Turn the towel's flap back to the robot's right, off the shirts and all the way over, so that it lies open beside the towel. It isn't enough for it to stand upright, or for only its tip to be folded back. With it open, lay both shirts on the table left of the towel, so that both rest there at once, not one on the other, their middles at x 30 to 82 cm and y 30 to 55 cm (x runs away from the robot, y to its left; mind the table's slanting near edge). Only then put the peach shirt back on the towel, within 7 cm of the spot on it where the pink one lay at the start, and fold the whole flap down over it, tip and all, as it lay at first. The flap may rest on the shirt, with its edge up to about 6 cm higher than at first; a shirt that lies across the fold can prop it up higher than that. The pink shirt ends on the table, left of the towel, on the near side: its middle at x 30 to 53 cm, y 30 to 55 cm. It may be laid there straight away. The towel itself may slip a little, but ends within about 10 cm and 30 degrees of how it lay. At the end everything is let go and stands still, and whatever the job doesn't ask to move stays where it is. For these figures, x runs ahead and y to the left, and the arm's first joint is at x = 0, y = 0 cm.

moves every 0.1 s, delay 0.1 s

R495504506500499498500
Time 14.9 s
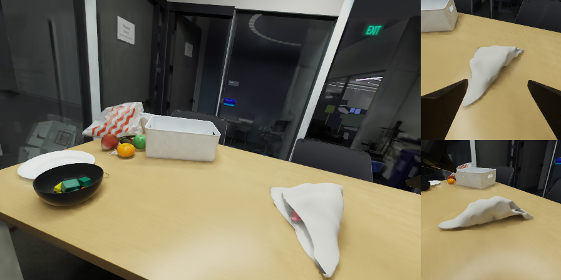C519 R621535331490565575599501512086

R490508512500498496500
R482515522500496492500
R477519529500495490500
R471523536500494487500
R468526541500493485500
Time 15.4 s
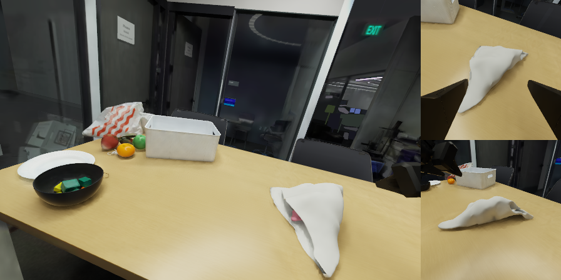C519 R613542340493566574598490518086

R466527543500493485500
R466528543499493485500
R466527542499493485500
R466527542500493485500
R467527543500493485500
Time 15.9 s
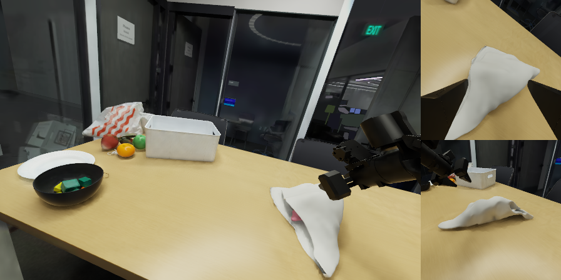C519 R596557361501568573589465531086

R467527543500493485500
R472531538498492485500
R476533535498492485500
R484537529496493486500
R491539524496493487500
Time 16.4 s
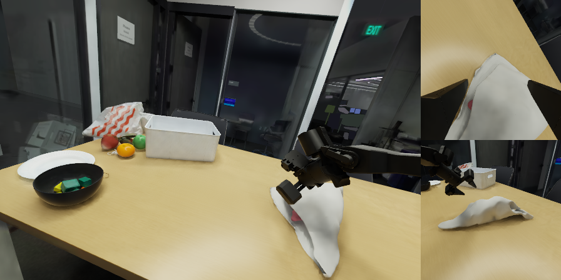C519 R582574379509569572571445544086

R497539518495493489500
R500540515494493489500
R501530511495495492500
R501521508497497494500
R500509504499498497500
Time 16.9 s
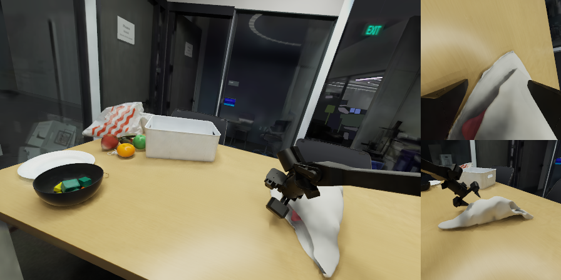C519 R581593386514574566555439556086

R500501502
hold
hold
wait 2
R509500499
R517500498
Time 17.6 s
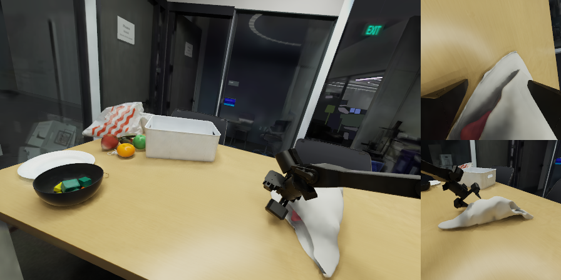C519 R581594387514574566554438557086

R524502497500501499500
R525502497
R522497497
R520492498
R514481498500501500500
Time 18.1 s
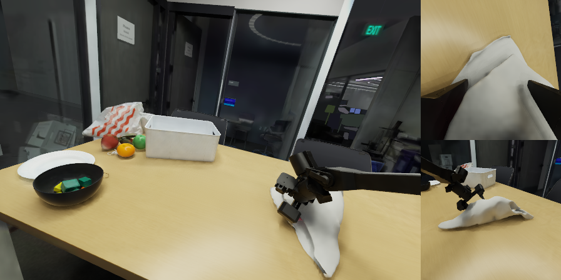C519 R592593386515574566554438557086

R510475497
R512470495500501501500
R516470492501502502500
R523471488501504503500
R527472486501505504500
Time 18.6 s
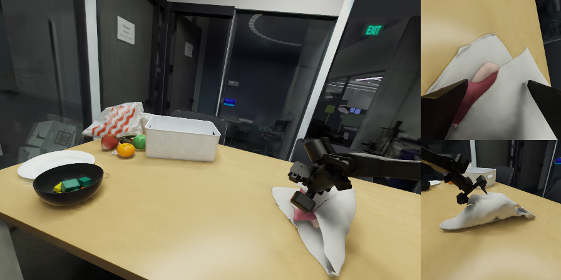C519 R599580384515573566556438555086

R531476482501506505500
R535478480501508506500
R536483476501510507500
R538486474501511507500
R540491471502513508500
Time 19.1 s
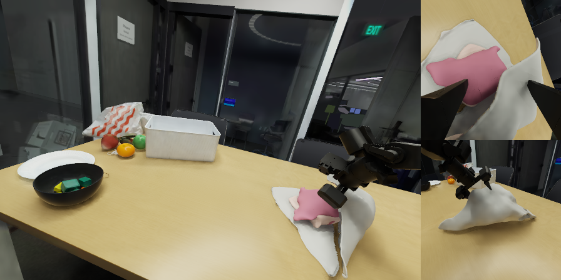C519 R616568374518574565569443545086

R540495469503515509500
R540500467504518511500
R540502467504520512500
R539506466505522513500
R538510466505523514500
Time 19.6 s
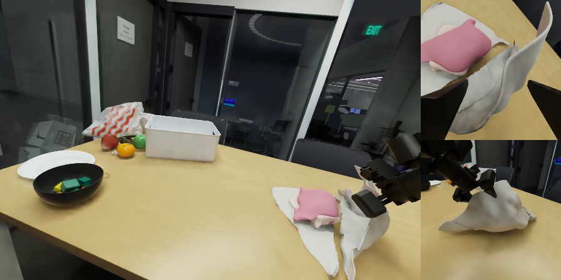C519 R636566359525573563587455518086

R532512470506522514500
R526512474506520513500
R519510481504515510500
R513507486503510507500
R506503493502505503500
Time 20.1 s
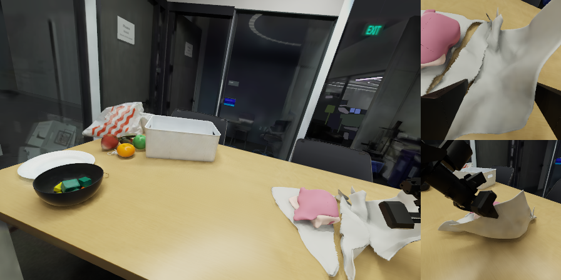C519 R650571346531574560595474483086

R502502498
hold
hold
hold
R500493495
R500485490
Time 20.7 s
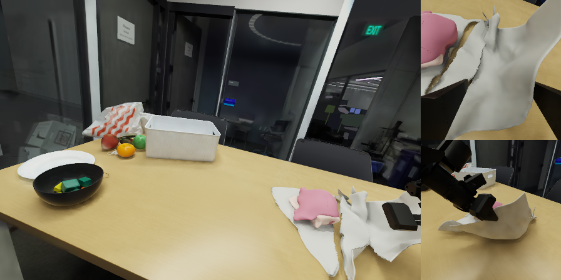C519 R651571345532573560595475480086

R500471483
R499464478
R483467490502504504500
R467474504503507509500
R454486520505510512500
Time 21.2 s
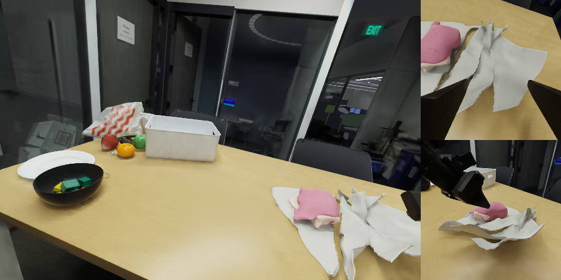C519 R647557339531573560595478477086

R450494528505512513500
R453504538503512513500
R458509544502512514500
R469516549500510512500
R475521552499509511500
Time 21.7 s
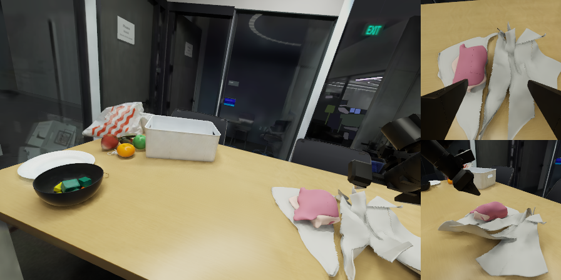C519 R624557356528576558590500457086

R481522549498507509500
R485519543498507508500
R489513531498505506500
R493510522499503505500
R497505510500501503500
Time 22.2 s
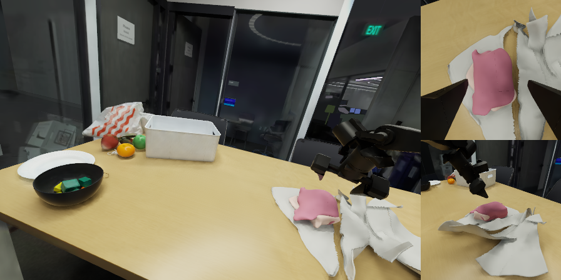C519 R616567376524582552584510446086

R499502504
hold
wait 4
R503507503
R505515506
R509526510499499500500
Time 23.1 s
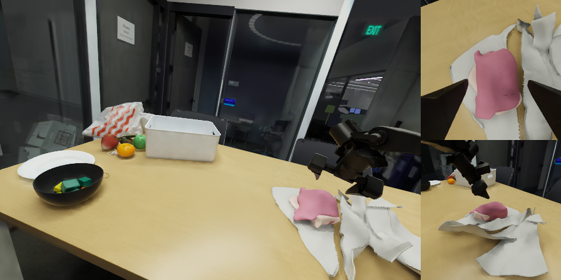C519 R616570379523582552584511446086

R511533512
R510532510500498499500
R507528507
R503523505
R501523504
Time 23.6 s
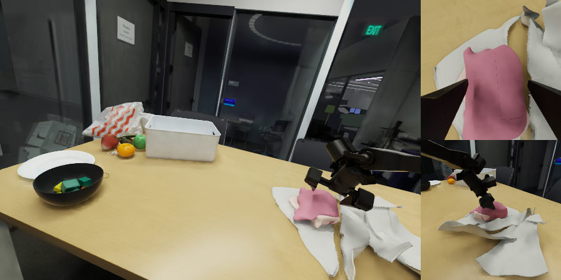C519 R620584383522582553585510448086

R500521502
R500519501
R500511501499500500460
R500507499499500500460
R501504498499500500460
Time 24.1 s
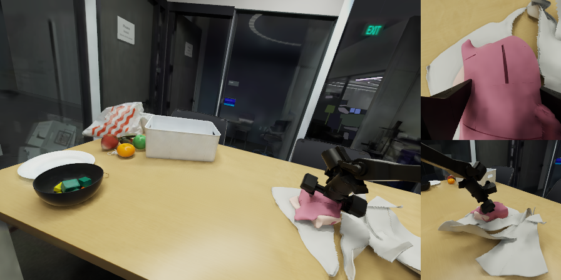C519 R619590385521582554585512449067

R502504498499500500460
R501504499499500500460
R501504499499500500460
R500503499
R500502499
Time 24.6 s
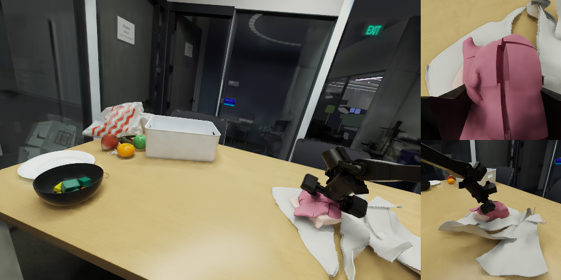C519 R620591385521582554585512448061

R500502499
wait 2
R500492499
R499483498
R496470497
R494459497501499500490
R485452495502493500460
R477455492503489500460
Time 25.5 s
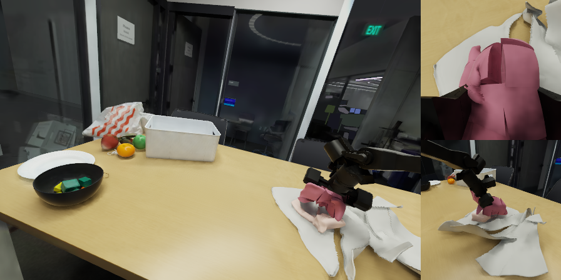C519 R618581382521583552586510449057

R473462491503486500460
R471466492504485500460
R478474494503488499490
R484481496502491499490
R492488498502496500490
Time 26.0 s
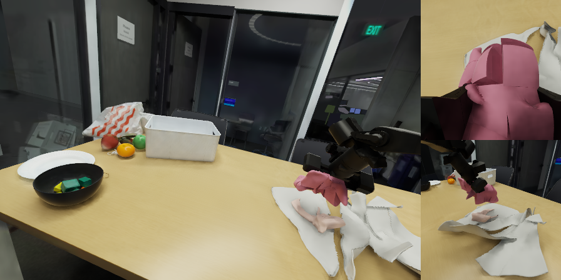C519 R606567378509582557595510470057

R497492500
R500494501
R500494501
R500494501
R499494501
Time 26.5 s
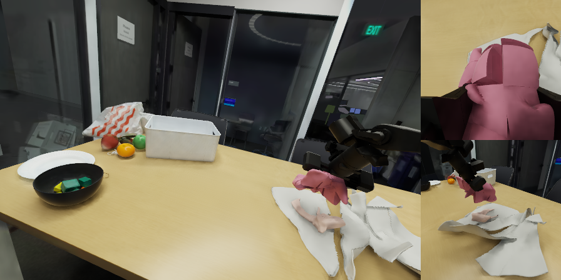C519 R605566378508581557595511472057

R500495501
R500497501
hold
hold
hold
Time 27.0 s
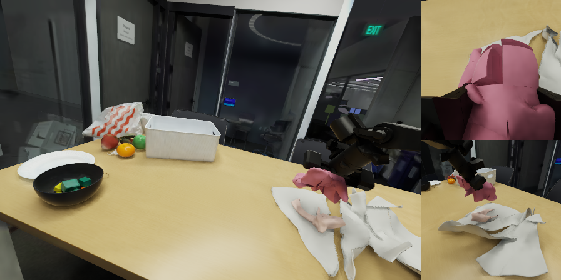C519 R605565378508581558595511472057

hold
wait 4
R492501496500497500490
R484501491500494500490
R471503484500488500490
R462502481501484501490
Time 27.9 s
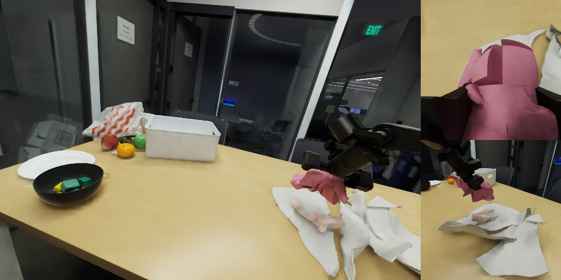C519 R601565376505581559597511477057

R451503475501480501490
R445503471501477501490
R440503468502474500490
R440504468502474500490
R440504468502473500490
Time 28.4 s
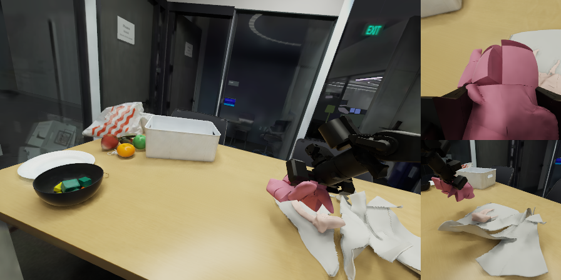C519 R576566362481580558598513514057

R439504467501473501490
R440504467501473501490
R440503467501474501490
R440505467501474501490
R441505468502474500490
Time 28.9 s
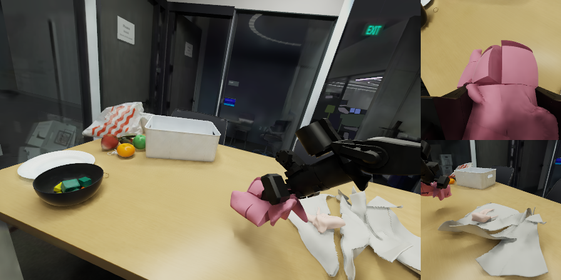C519 R546568345455578544581515557056

R447510472501478500490
R453513476501481500490
R462518484500485500490
R468521489500489500490
R474526493500492499490
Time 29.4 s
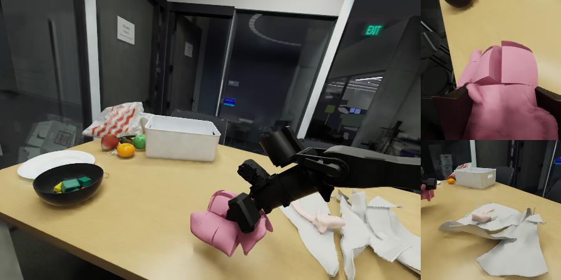C519 R523575333443577527557514581056

R477530495500493499490
R480533498499494499490
R482533500499495499490
R485528500499497499490
R488521499500497499490
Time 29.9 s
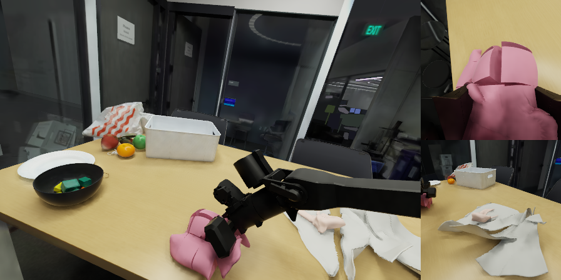C519 R513590331442579520549515586056

R494510500500498500531
R498504500500499500531
R500501500500500500529
R500502499500500499508
hold
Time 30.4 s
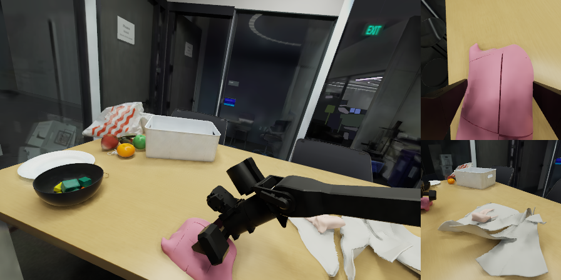C519 R510594331441579519547515587088

hold
hold
hold
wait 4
R504492499
R507483498
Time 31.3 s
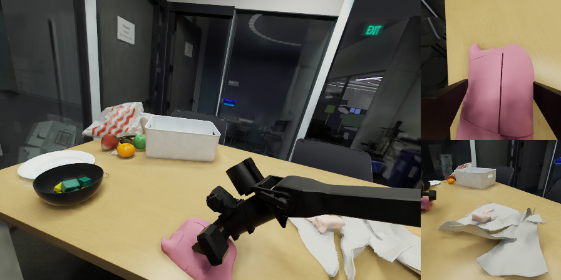C519 R511594331442579518547514587086

R512469495
R516459494
R519454494
R521453494
R533463502501507499500
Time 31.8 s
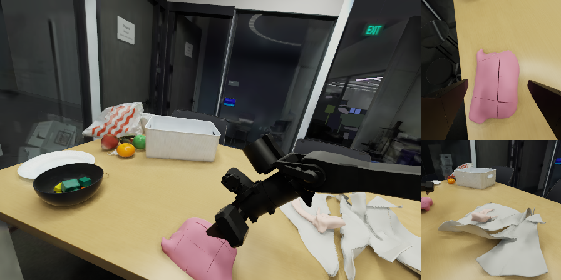C519 R518577329442579519547514587086

R544473510502513498500
R554487518503519497500
R560494524504523496500
R563497525504525496500
R562497525504525497500
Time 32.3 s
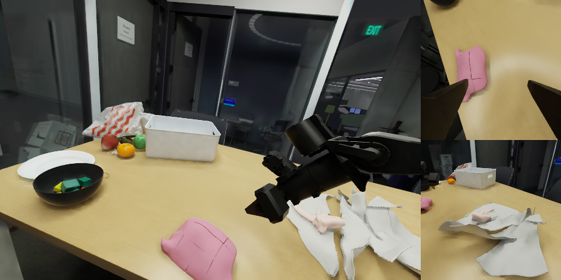C519 R542567337454580537570507571086

R563499524503525497500
R563501523503526497500
R561503522502527498500
R560505521502527499500
R559506521502528499500
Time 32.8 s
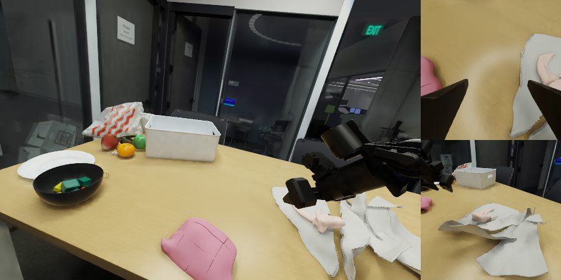C519 R572567349480580557594500534086

R558507520501529499500
R557508519501529500500
R557509519501528500500
R549509516501524500500
R541507514500521500500
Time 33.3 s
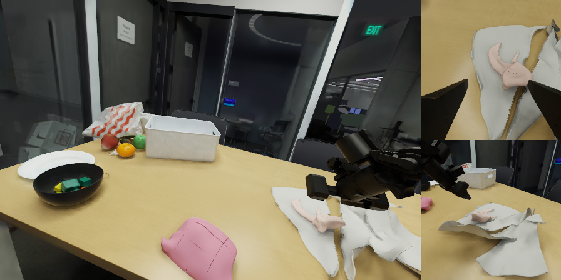C519 R601571359511578561599497486086

R530505510500515500500
R521503507501510500500
R509502503501505501500
R502500501
hold
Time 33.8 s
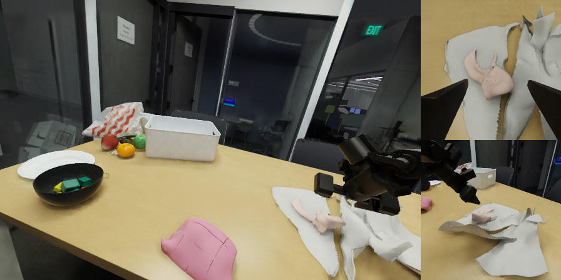C519 R613573363523578559594497466086

hold
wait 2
R502508503
R504516505
R506528507499501500500
R508536509
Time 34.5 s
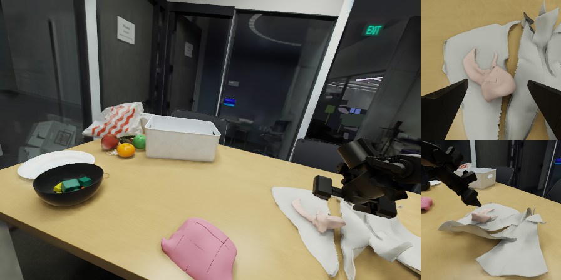C519 R614577364523578559594498466086

R507533508
R505528506
R504524505500501500500
R503524505
R501522504
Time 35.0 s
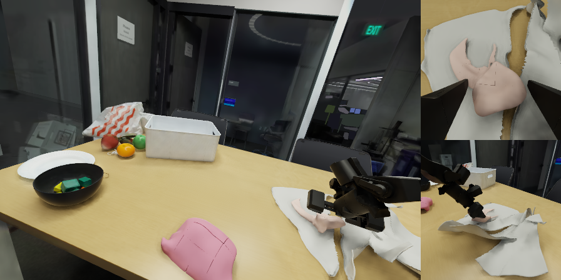C519 R616592367524578558594498465086

R502520504
R500511502500500500460
R500504500500500500460
R501502499500500499460
R501503499500500499460
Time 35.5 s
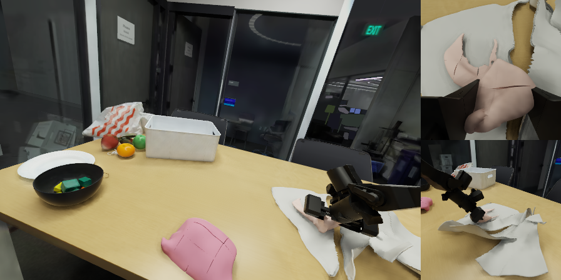C519 R617596369524577559593498464042

R500505498499499500467
R499504499499500500472
R500503499499500500473
R500501500499500500474
R500501499499500500474
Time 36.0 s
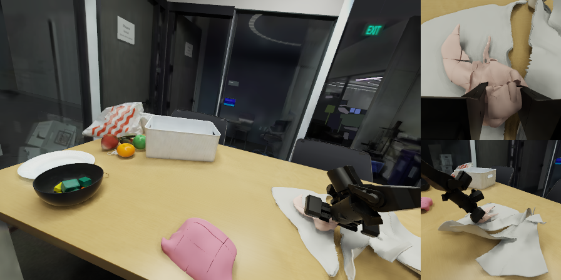C519 R618596369525577559593497464025

R499503499499500500477
R499502499500499500477
R500502499500500500477
R499502499
R499502499
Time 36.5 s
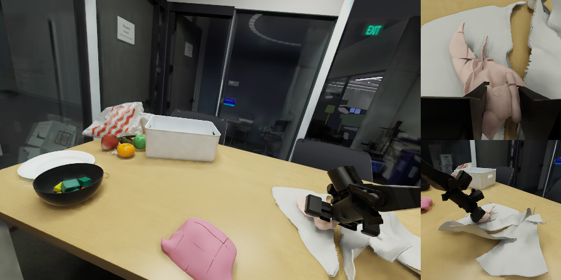C519 R618596369525576559593497464023

hold
R500502500
R500502500
R500502499
R499502499
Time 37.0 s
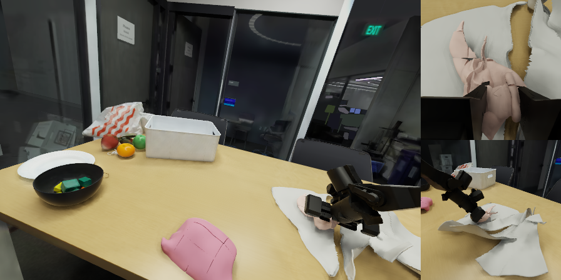C519 R618596369525577559593497464023

R500502499
hold
R500502499
R500502499
R499493499
R497485499
R494469500
R493456501
R489449500502498500490
R486447500503497500490
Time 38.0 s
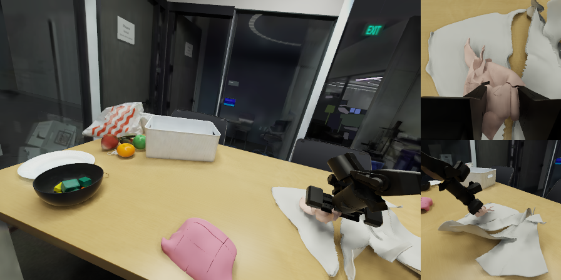C519 R614586368524578557594497465023

R482451500504495499490
R478456499504493499490
R482467499504494499490
R487476500503496499490
R495486501
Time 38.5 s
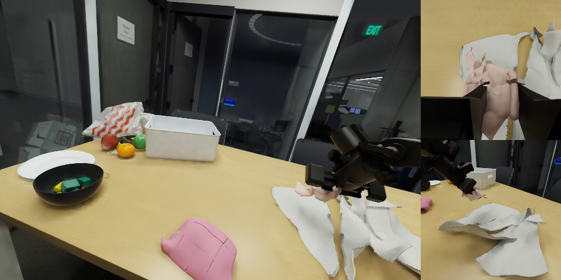C519 R605567368519576563597497474023

R499493500
R501496500
R501496500
R501495501
R501495501
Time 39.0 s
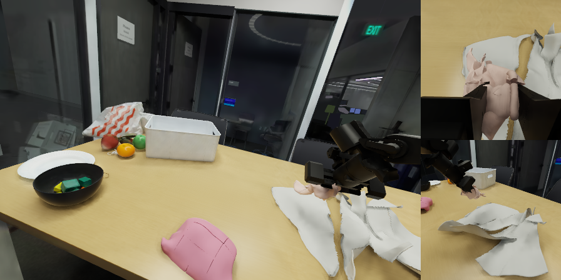C519 R604565368518575563597497475023

R501497501
R501498501
hold
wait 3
R492499501501498500490
R483501502502497500490
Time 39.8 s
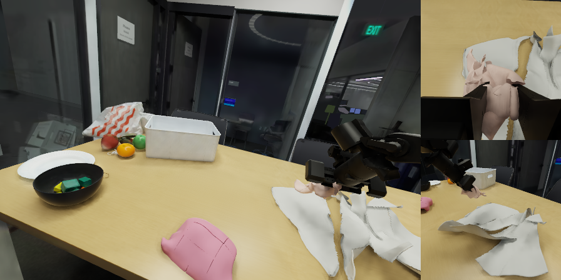C519 R604564368519575564597497475023

R469502503503494500490
R460502504504492500490
R450503505505490500490
R443503506506489500490
R441503506506488500490
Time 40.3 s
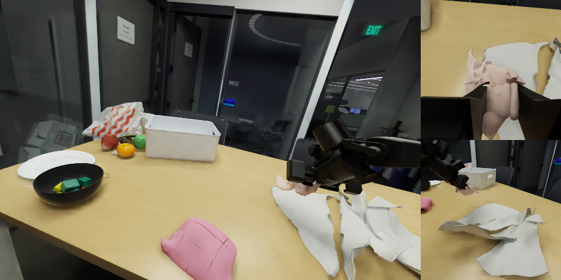C519 R586566370510570571599499487023

R441503506506487500490
R442504506506488500490
R441503506506488500490
R444508506505489499490
R448511506504489499490
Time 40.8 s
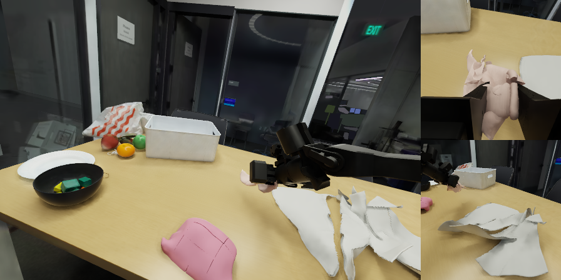C519 R556568373494562578600499509023

R459518506502491499490
R469521506501493500490
R478528505499495500490
R483532505497496499490
R488534504497497499490
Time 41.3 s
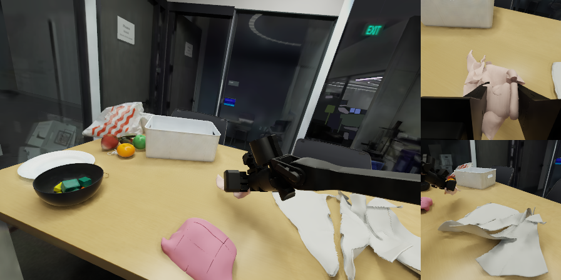C519 R539579375484561578598498521023

R491534504497498499490
R494529503497499499490
R495523502497499500490
R497512501498499500540
R499504500499499500540
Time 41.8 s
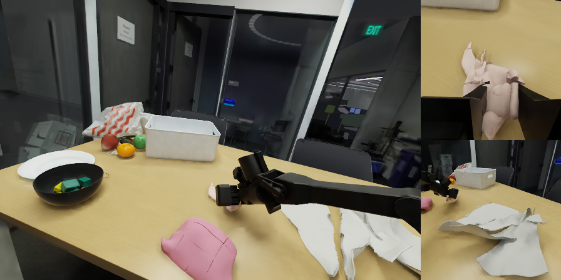C519 R536593377483565574597497524025

R500501500500500500540
R500500500500500500538
R500500500500500500518
R500500500500500500510
hold
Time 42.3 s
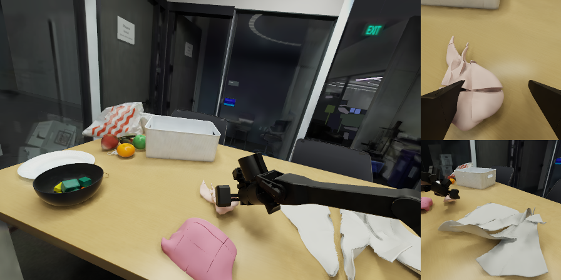C519 R536593377483565574597497524087

hold
hold
hold
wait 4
R501492494
R502485488
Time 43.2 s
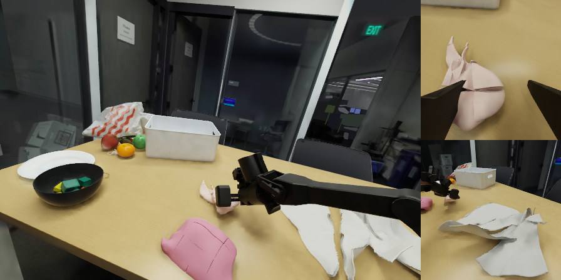C519 R536593377483565574597497524086

R504474481
R505467476
R505471479
R503478484
R501490492
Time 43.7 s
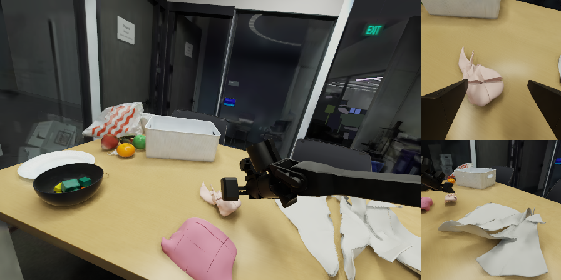C519 R538580368483565574597497525086

R502497498
hold
hold
hold
hold
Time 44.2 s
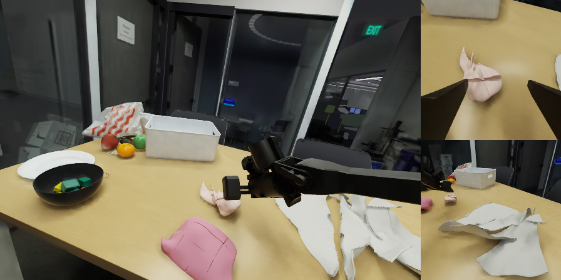C519 R538578366483565574597497525086

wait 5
R495505504
R490512507501500500500
R485519511503501501500
R483525513503502501500
R486523512
R490520510
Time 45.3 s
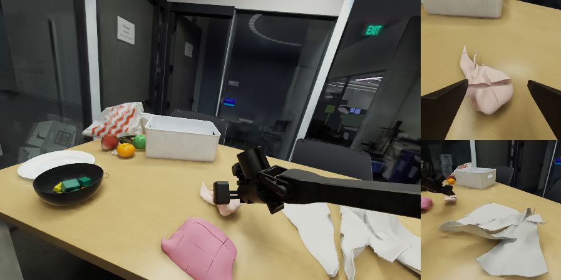C519 R532587371484563576597497523086

R495519508501501500500
R497520507
R499519506
R499519505
R500514502499499499460
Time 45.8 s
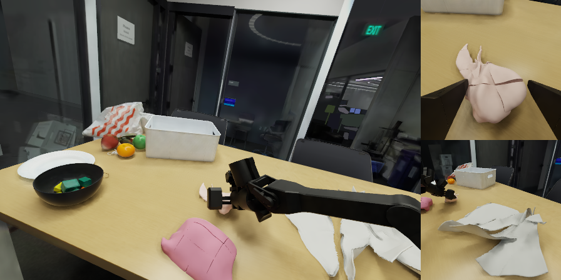C519 R530593374484560578598498522086

R501510500499500499460
R502509499499500499460
R503508499499500498460
R503509499498500498466
R503510499498500498468
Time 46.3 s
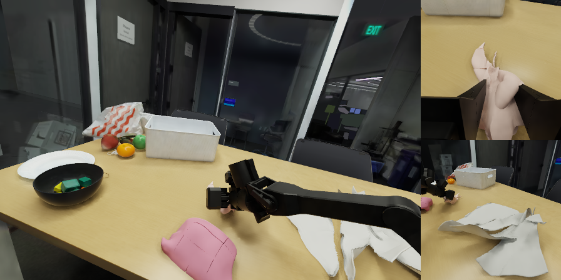C519 R529594375482559579598500522032

R503509499498500499468
R502509499498500499468
R502510499
R502509499
R502509499
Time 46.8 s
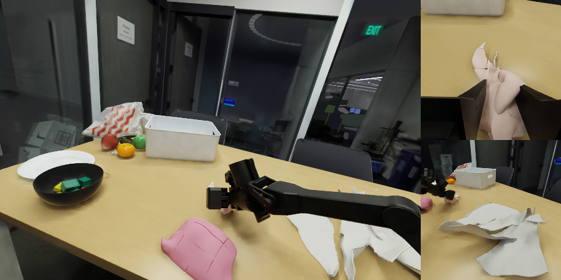C519 R529594375482559578597500522032

R502509498
R503509499
R503509499
R502509498
R502509498
R503510499
R503510499
R502509498
R502509498
R502509498
R501510498
R504500497
R507490495
R510475492
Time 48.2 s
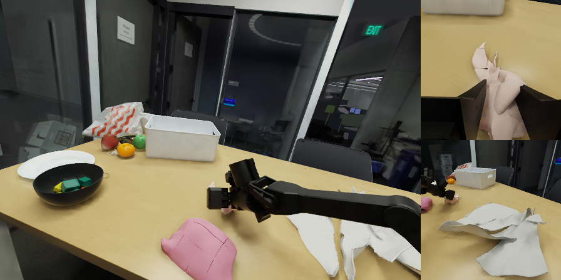C519 R530594375483560578598499522032

R511462491
R517452490499501499490
R523450490498503500490
R529457491496505499490
R532462492495506499490
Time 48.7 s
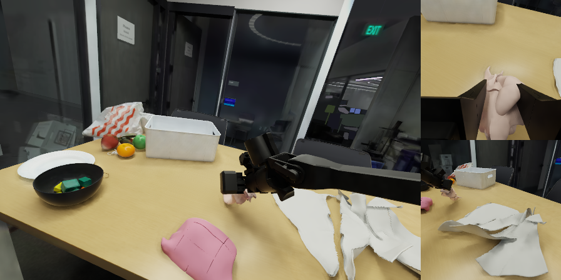C519 R539575370487564576598497520032

R526472493496505499490
R519480496498504500490
R509491498
R503497499
hold
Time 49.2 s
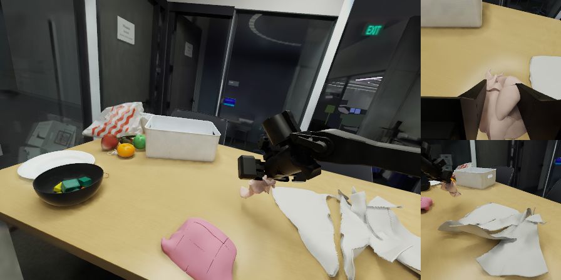C519 R548564368492568573599497513032

hold
hold
hold
hold
hold
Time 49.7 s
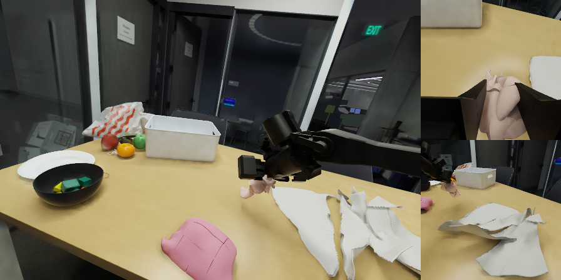C519 R548564368492567573599497513032

hold
R509500504500502500490
R516502508499504500490
R533505515499507500490
R543505519500509500490
R552508522499510500490
R556508525499511500490
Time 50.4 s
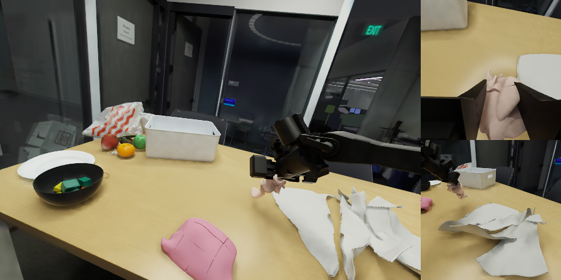C519 R562566375500568573600497503032

R558508526499512500490
R558508525499512500490
R557508525499512500490
R558508525499512500490
R555511521498511500490
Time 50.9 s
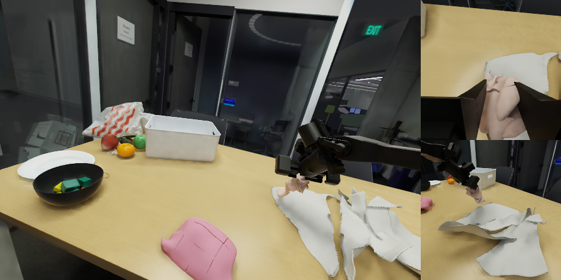C519 R590569388515569571598497482032

R554514518498511501490
R543520506497510501490
R533525496497509501490
R523528487496508501490
R519529483496507502490
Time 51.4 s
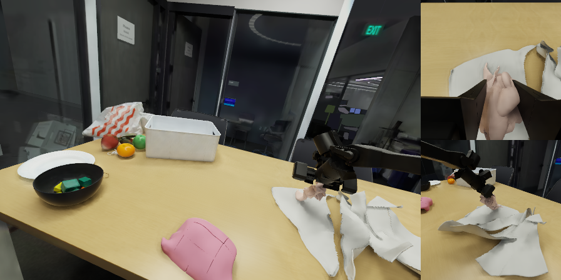C519 R612578392526572564594497466032

R517530480496506502490
R516530479496506502490
R512525483497505501490
R509519487498504501490
R505510493499502500540
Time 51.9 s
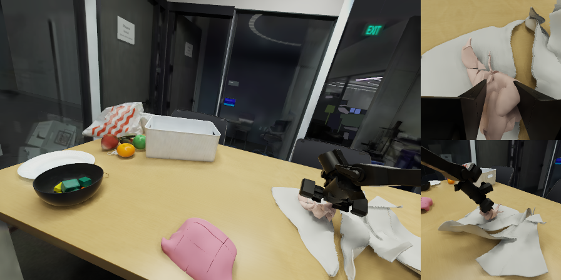C519 R620591382530576557590497456032

R502503497499500500540
R501500500500500500540
R501501500500500500531
R500501500500500500511
R500501499499500500507
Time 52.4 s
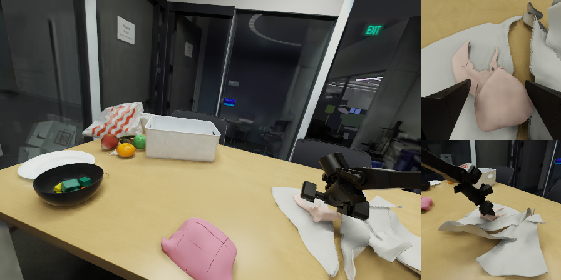C519 R621592382531576557589497455083

hold
hold
hold
hold
hold
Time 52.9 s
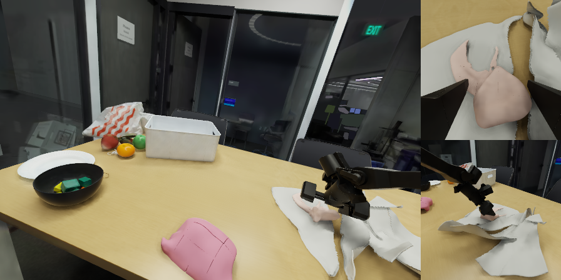C519 R621592381531577556589497455086

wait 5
R499490498
R497483494
R494467490501498500500
R492458486
R492454485500497500500
R492455485
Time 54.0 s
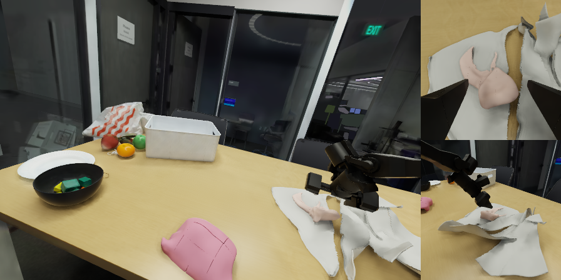C519 R618579377530577557590497457086

R494466488500498500500
R495476491
R497489496
R499497499
hold
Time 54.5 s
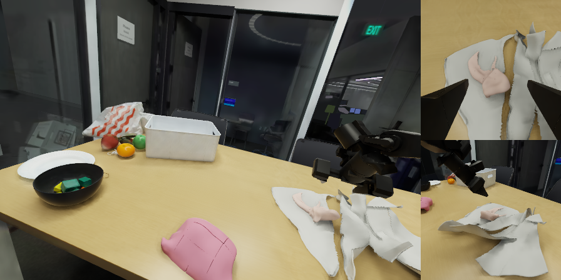C519 R616566373528577558591497459086

hold
R505498494502502502500
R509496488503505505500
R517493477505511509500
R521489470507514512500
R528488461510519515500
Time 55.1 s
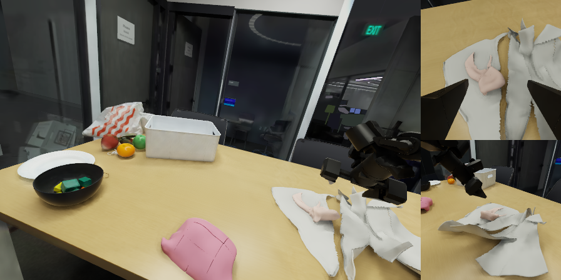C519 R621564367528576559586507450086

R533487455511522517500
R535490454513524519500
R536494455513524520500
R535502459513525520500
R534509462513525520500
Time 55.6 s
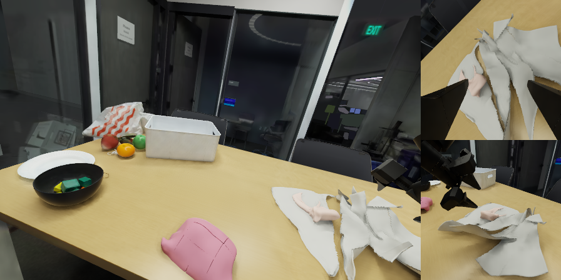C519 R638558346530572562553542426086

R532518467514525520500
R531523471514525520500
R528524476512522517500
R524522480511519514500
R518516485508514511500
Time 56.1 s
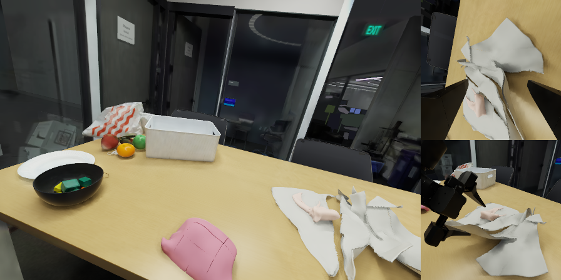C519 R654567331535568564502568427086

R512511489506510508500
R505504495503505504500
R502502499
hold
hold
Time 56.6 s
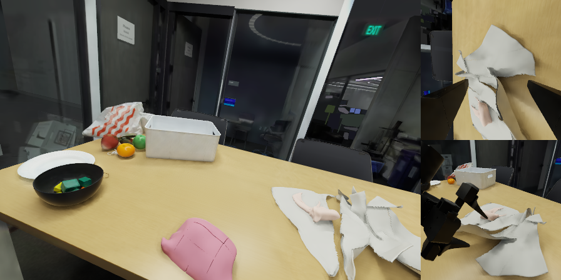C519 R658571327537567564487572432086

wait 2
R500508498502501501500
R500517497504503502500
R502530495506505504500
R503536494508506505500
R506533499507506504500
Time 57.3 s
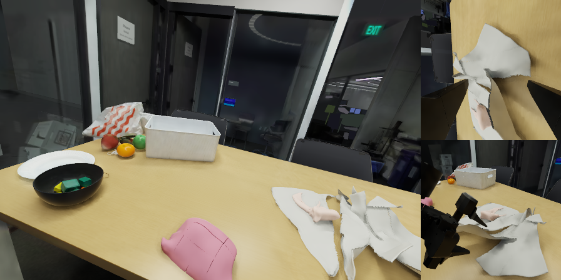C519 R658579326538564566482576437086

R508525506505504503500
R511517513503503502500
R513514516
R512507517
R510502517500499499500
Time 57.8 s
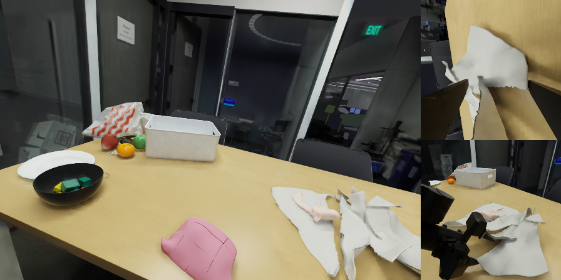C519 R663590330540562568475579444086

R503489513499496495500
R497479509498494492500
R489474509495491489500
R486474511493490487500
R481476514491488486500
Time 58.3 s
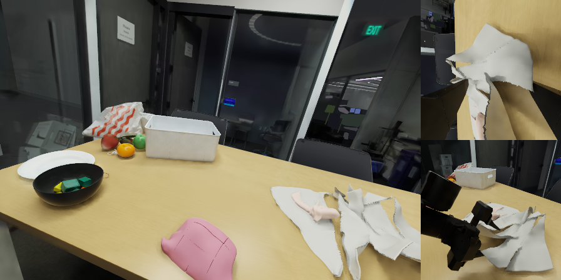C519 R662582336540560569490578438086

R477478516489486485500
R471481518489484483500
R467484519489483482500
R464487519490481482500
R463489519490480482500
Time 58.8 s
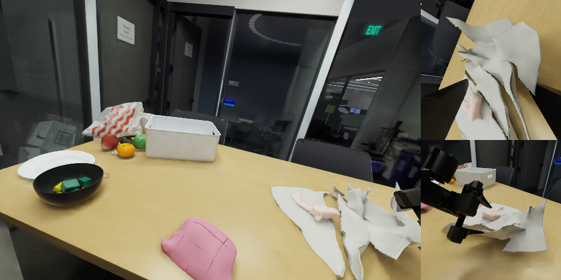C519 R648573345537562569529563428086

R459493519489477481500
R457494520489475480500
R457496520490474479500
R457498519490474479500
R458500518491474479500
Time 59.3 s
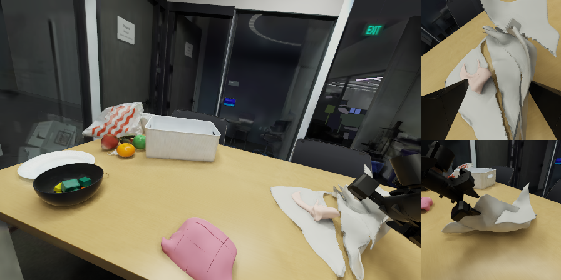C519 R627570354528563572575533442086

R460502516492474478500
R460505516494474478500
R459507517495475479500
R462508517497478481500
R465509517499480484500
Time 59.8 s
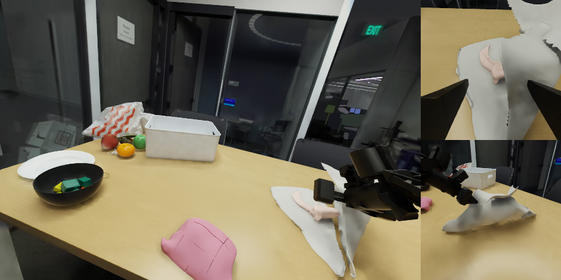C519 R607573362517564575598496481086

R475508513500486488500
R482506509500490491500
R491504504500495496500
R497501501
hold
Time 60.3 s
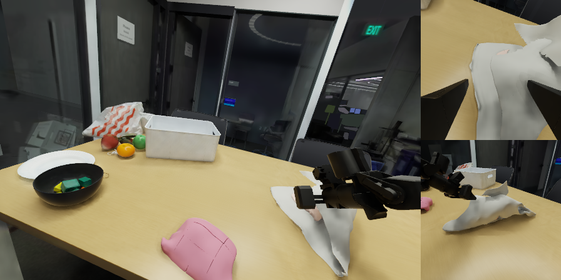C519 R597576367512562578598481501086

hold
hold
R495497506500501502500
R491495512501502504500
R486495517501503506500
R483497519501503507500
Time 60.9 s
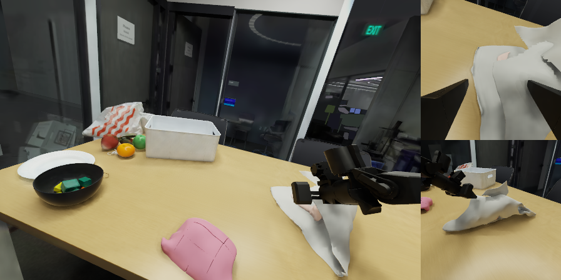C519 R595575370511562578599484499086

R483503517501502506500
R484509514500501504500
R486512510500501503500
R488512509
R490513507500501502500
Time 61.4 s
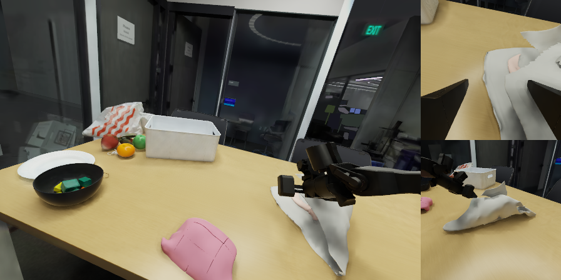C519 R587578377509562578600492495086

R490514507500500502500
R492513505
R493512504
R493511503
R494512503
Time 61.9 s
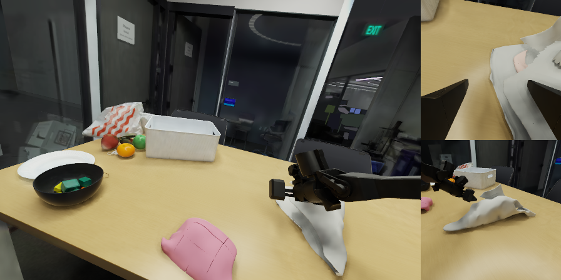C519 R583584380508562578600494495086

R497507502
R499503501
R502496496500499500500
R503490491
R505485486501498499500
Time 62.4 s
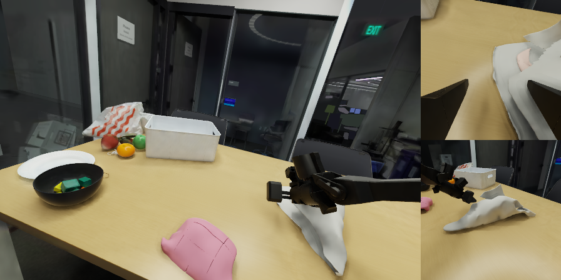C519 R582585379507562578600494496086

R506480483501497498500
R510481482501498497500
R513482483501498497500
R519487483501499496500
R524490484501500495500
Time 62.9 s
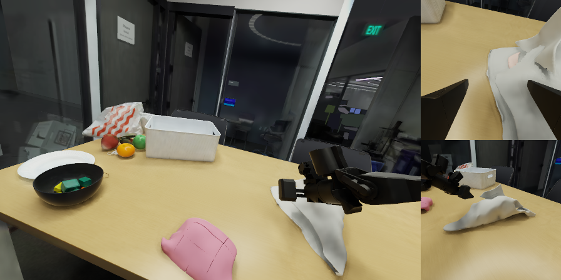C519 R587576371506560579600491499086

R520493488501500496500
R516495492
R508498496
R503500498
hold
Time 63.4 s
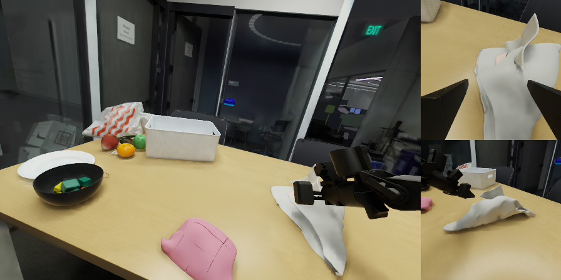C519 R594573367509559580599487499086

hold
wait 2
R507497506502501499500
R514494512505502499500
R522488522510504500500
R528485529513506501500
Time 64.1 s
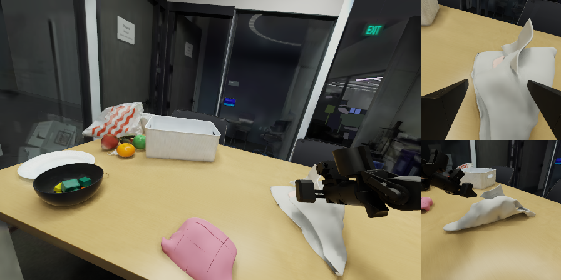C519 R598571370510555583599486497086

R528485538514506501500
R526484544514506502500
R517489548512505501500
R510494549509504501500
R492500544505501500500
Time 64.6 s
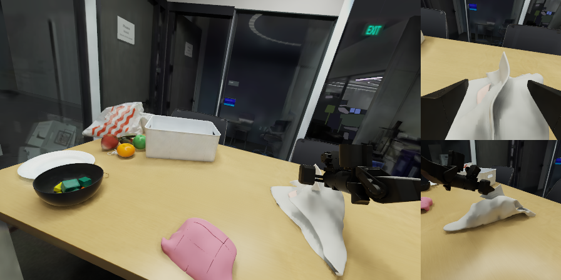C519 R609566391518536592598491485086

R481502540502499500500
R469503532501496500500
R464506526500495500500
R462509523500494499500
R462512522499495497500
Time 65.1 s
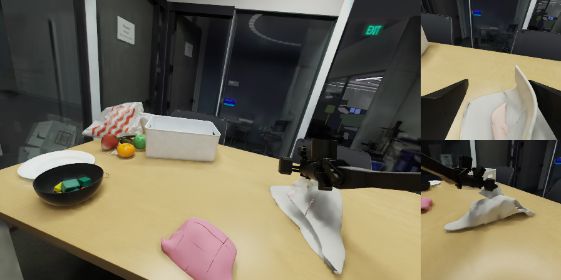C519 R597568409514533593599491488086

R464519519498495497500
R465524517498495497500
R472526512497495497500
R480527509497497497500
R491523504497499498500
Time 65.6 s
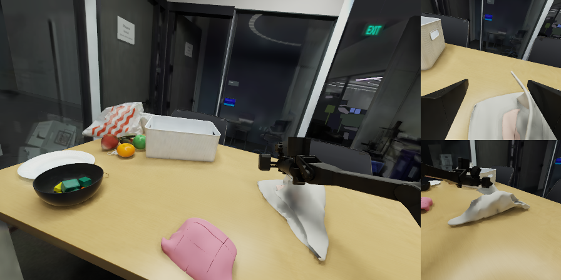C519 R579570417506530595599488497086

R499519501496500499500
R503513500497500499500
R500496501
R499496500
hold
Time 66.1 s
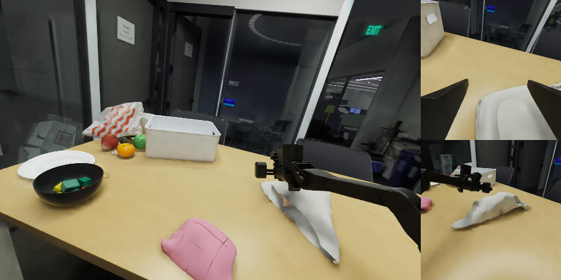C519 R579579417507535593599485499086

hold
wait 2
R502495494498501501500
R504491488495501501500
R506482478492501503500
R509475471490501504500
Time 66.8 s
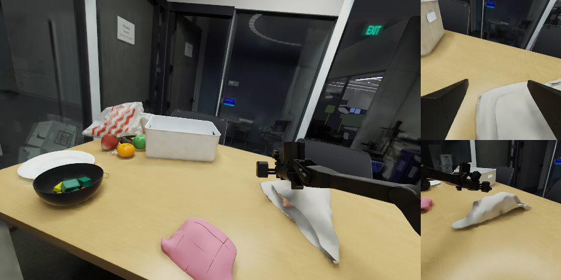C519 R580577414507540591599486498086

R510472464488502504500
R510471462487502504500
R511471461487502505500
R511470461487502505500
R510473465488502504500
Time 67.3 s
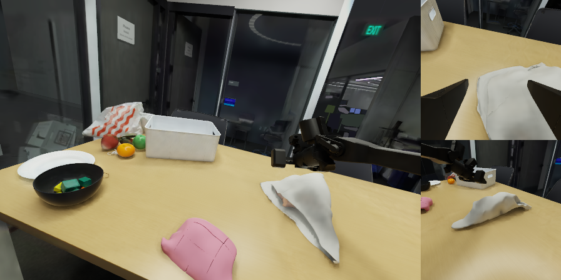C519 R585561396507558581600493497086

R509474467489501504500
R507481475491501503500
R505486482494501502500
R503494492497500501500
R501498497
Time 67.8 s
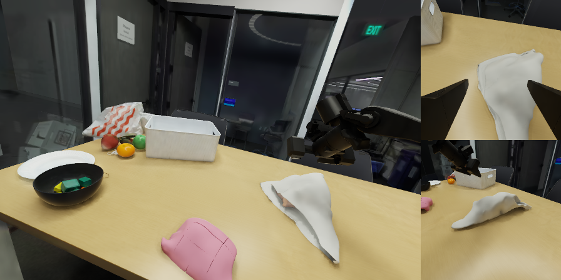C519 R589551384505570571600497495086

hold
hold
hold
hold
hold
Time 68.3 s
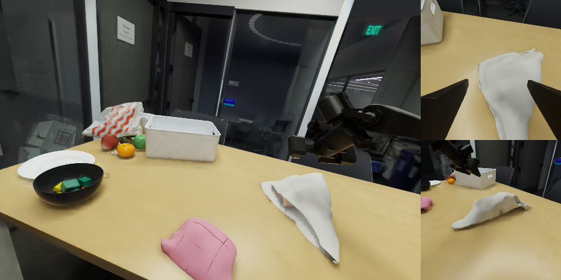C519 R589550384505570571600498495086

hold
hold
hold
hold
hold
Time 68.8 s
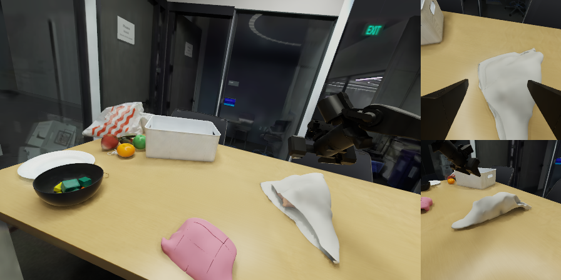C519 R589550384505570571600498495086

hold
hold
hold
hold
hold
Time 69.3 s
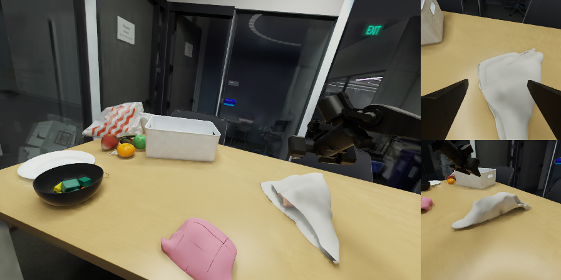C519 R589550384505570571600498495086

done
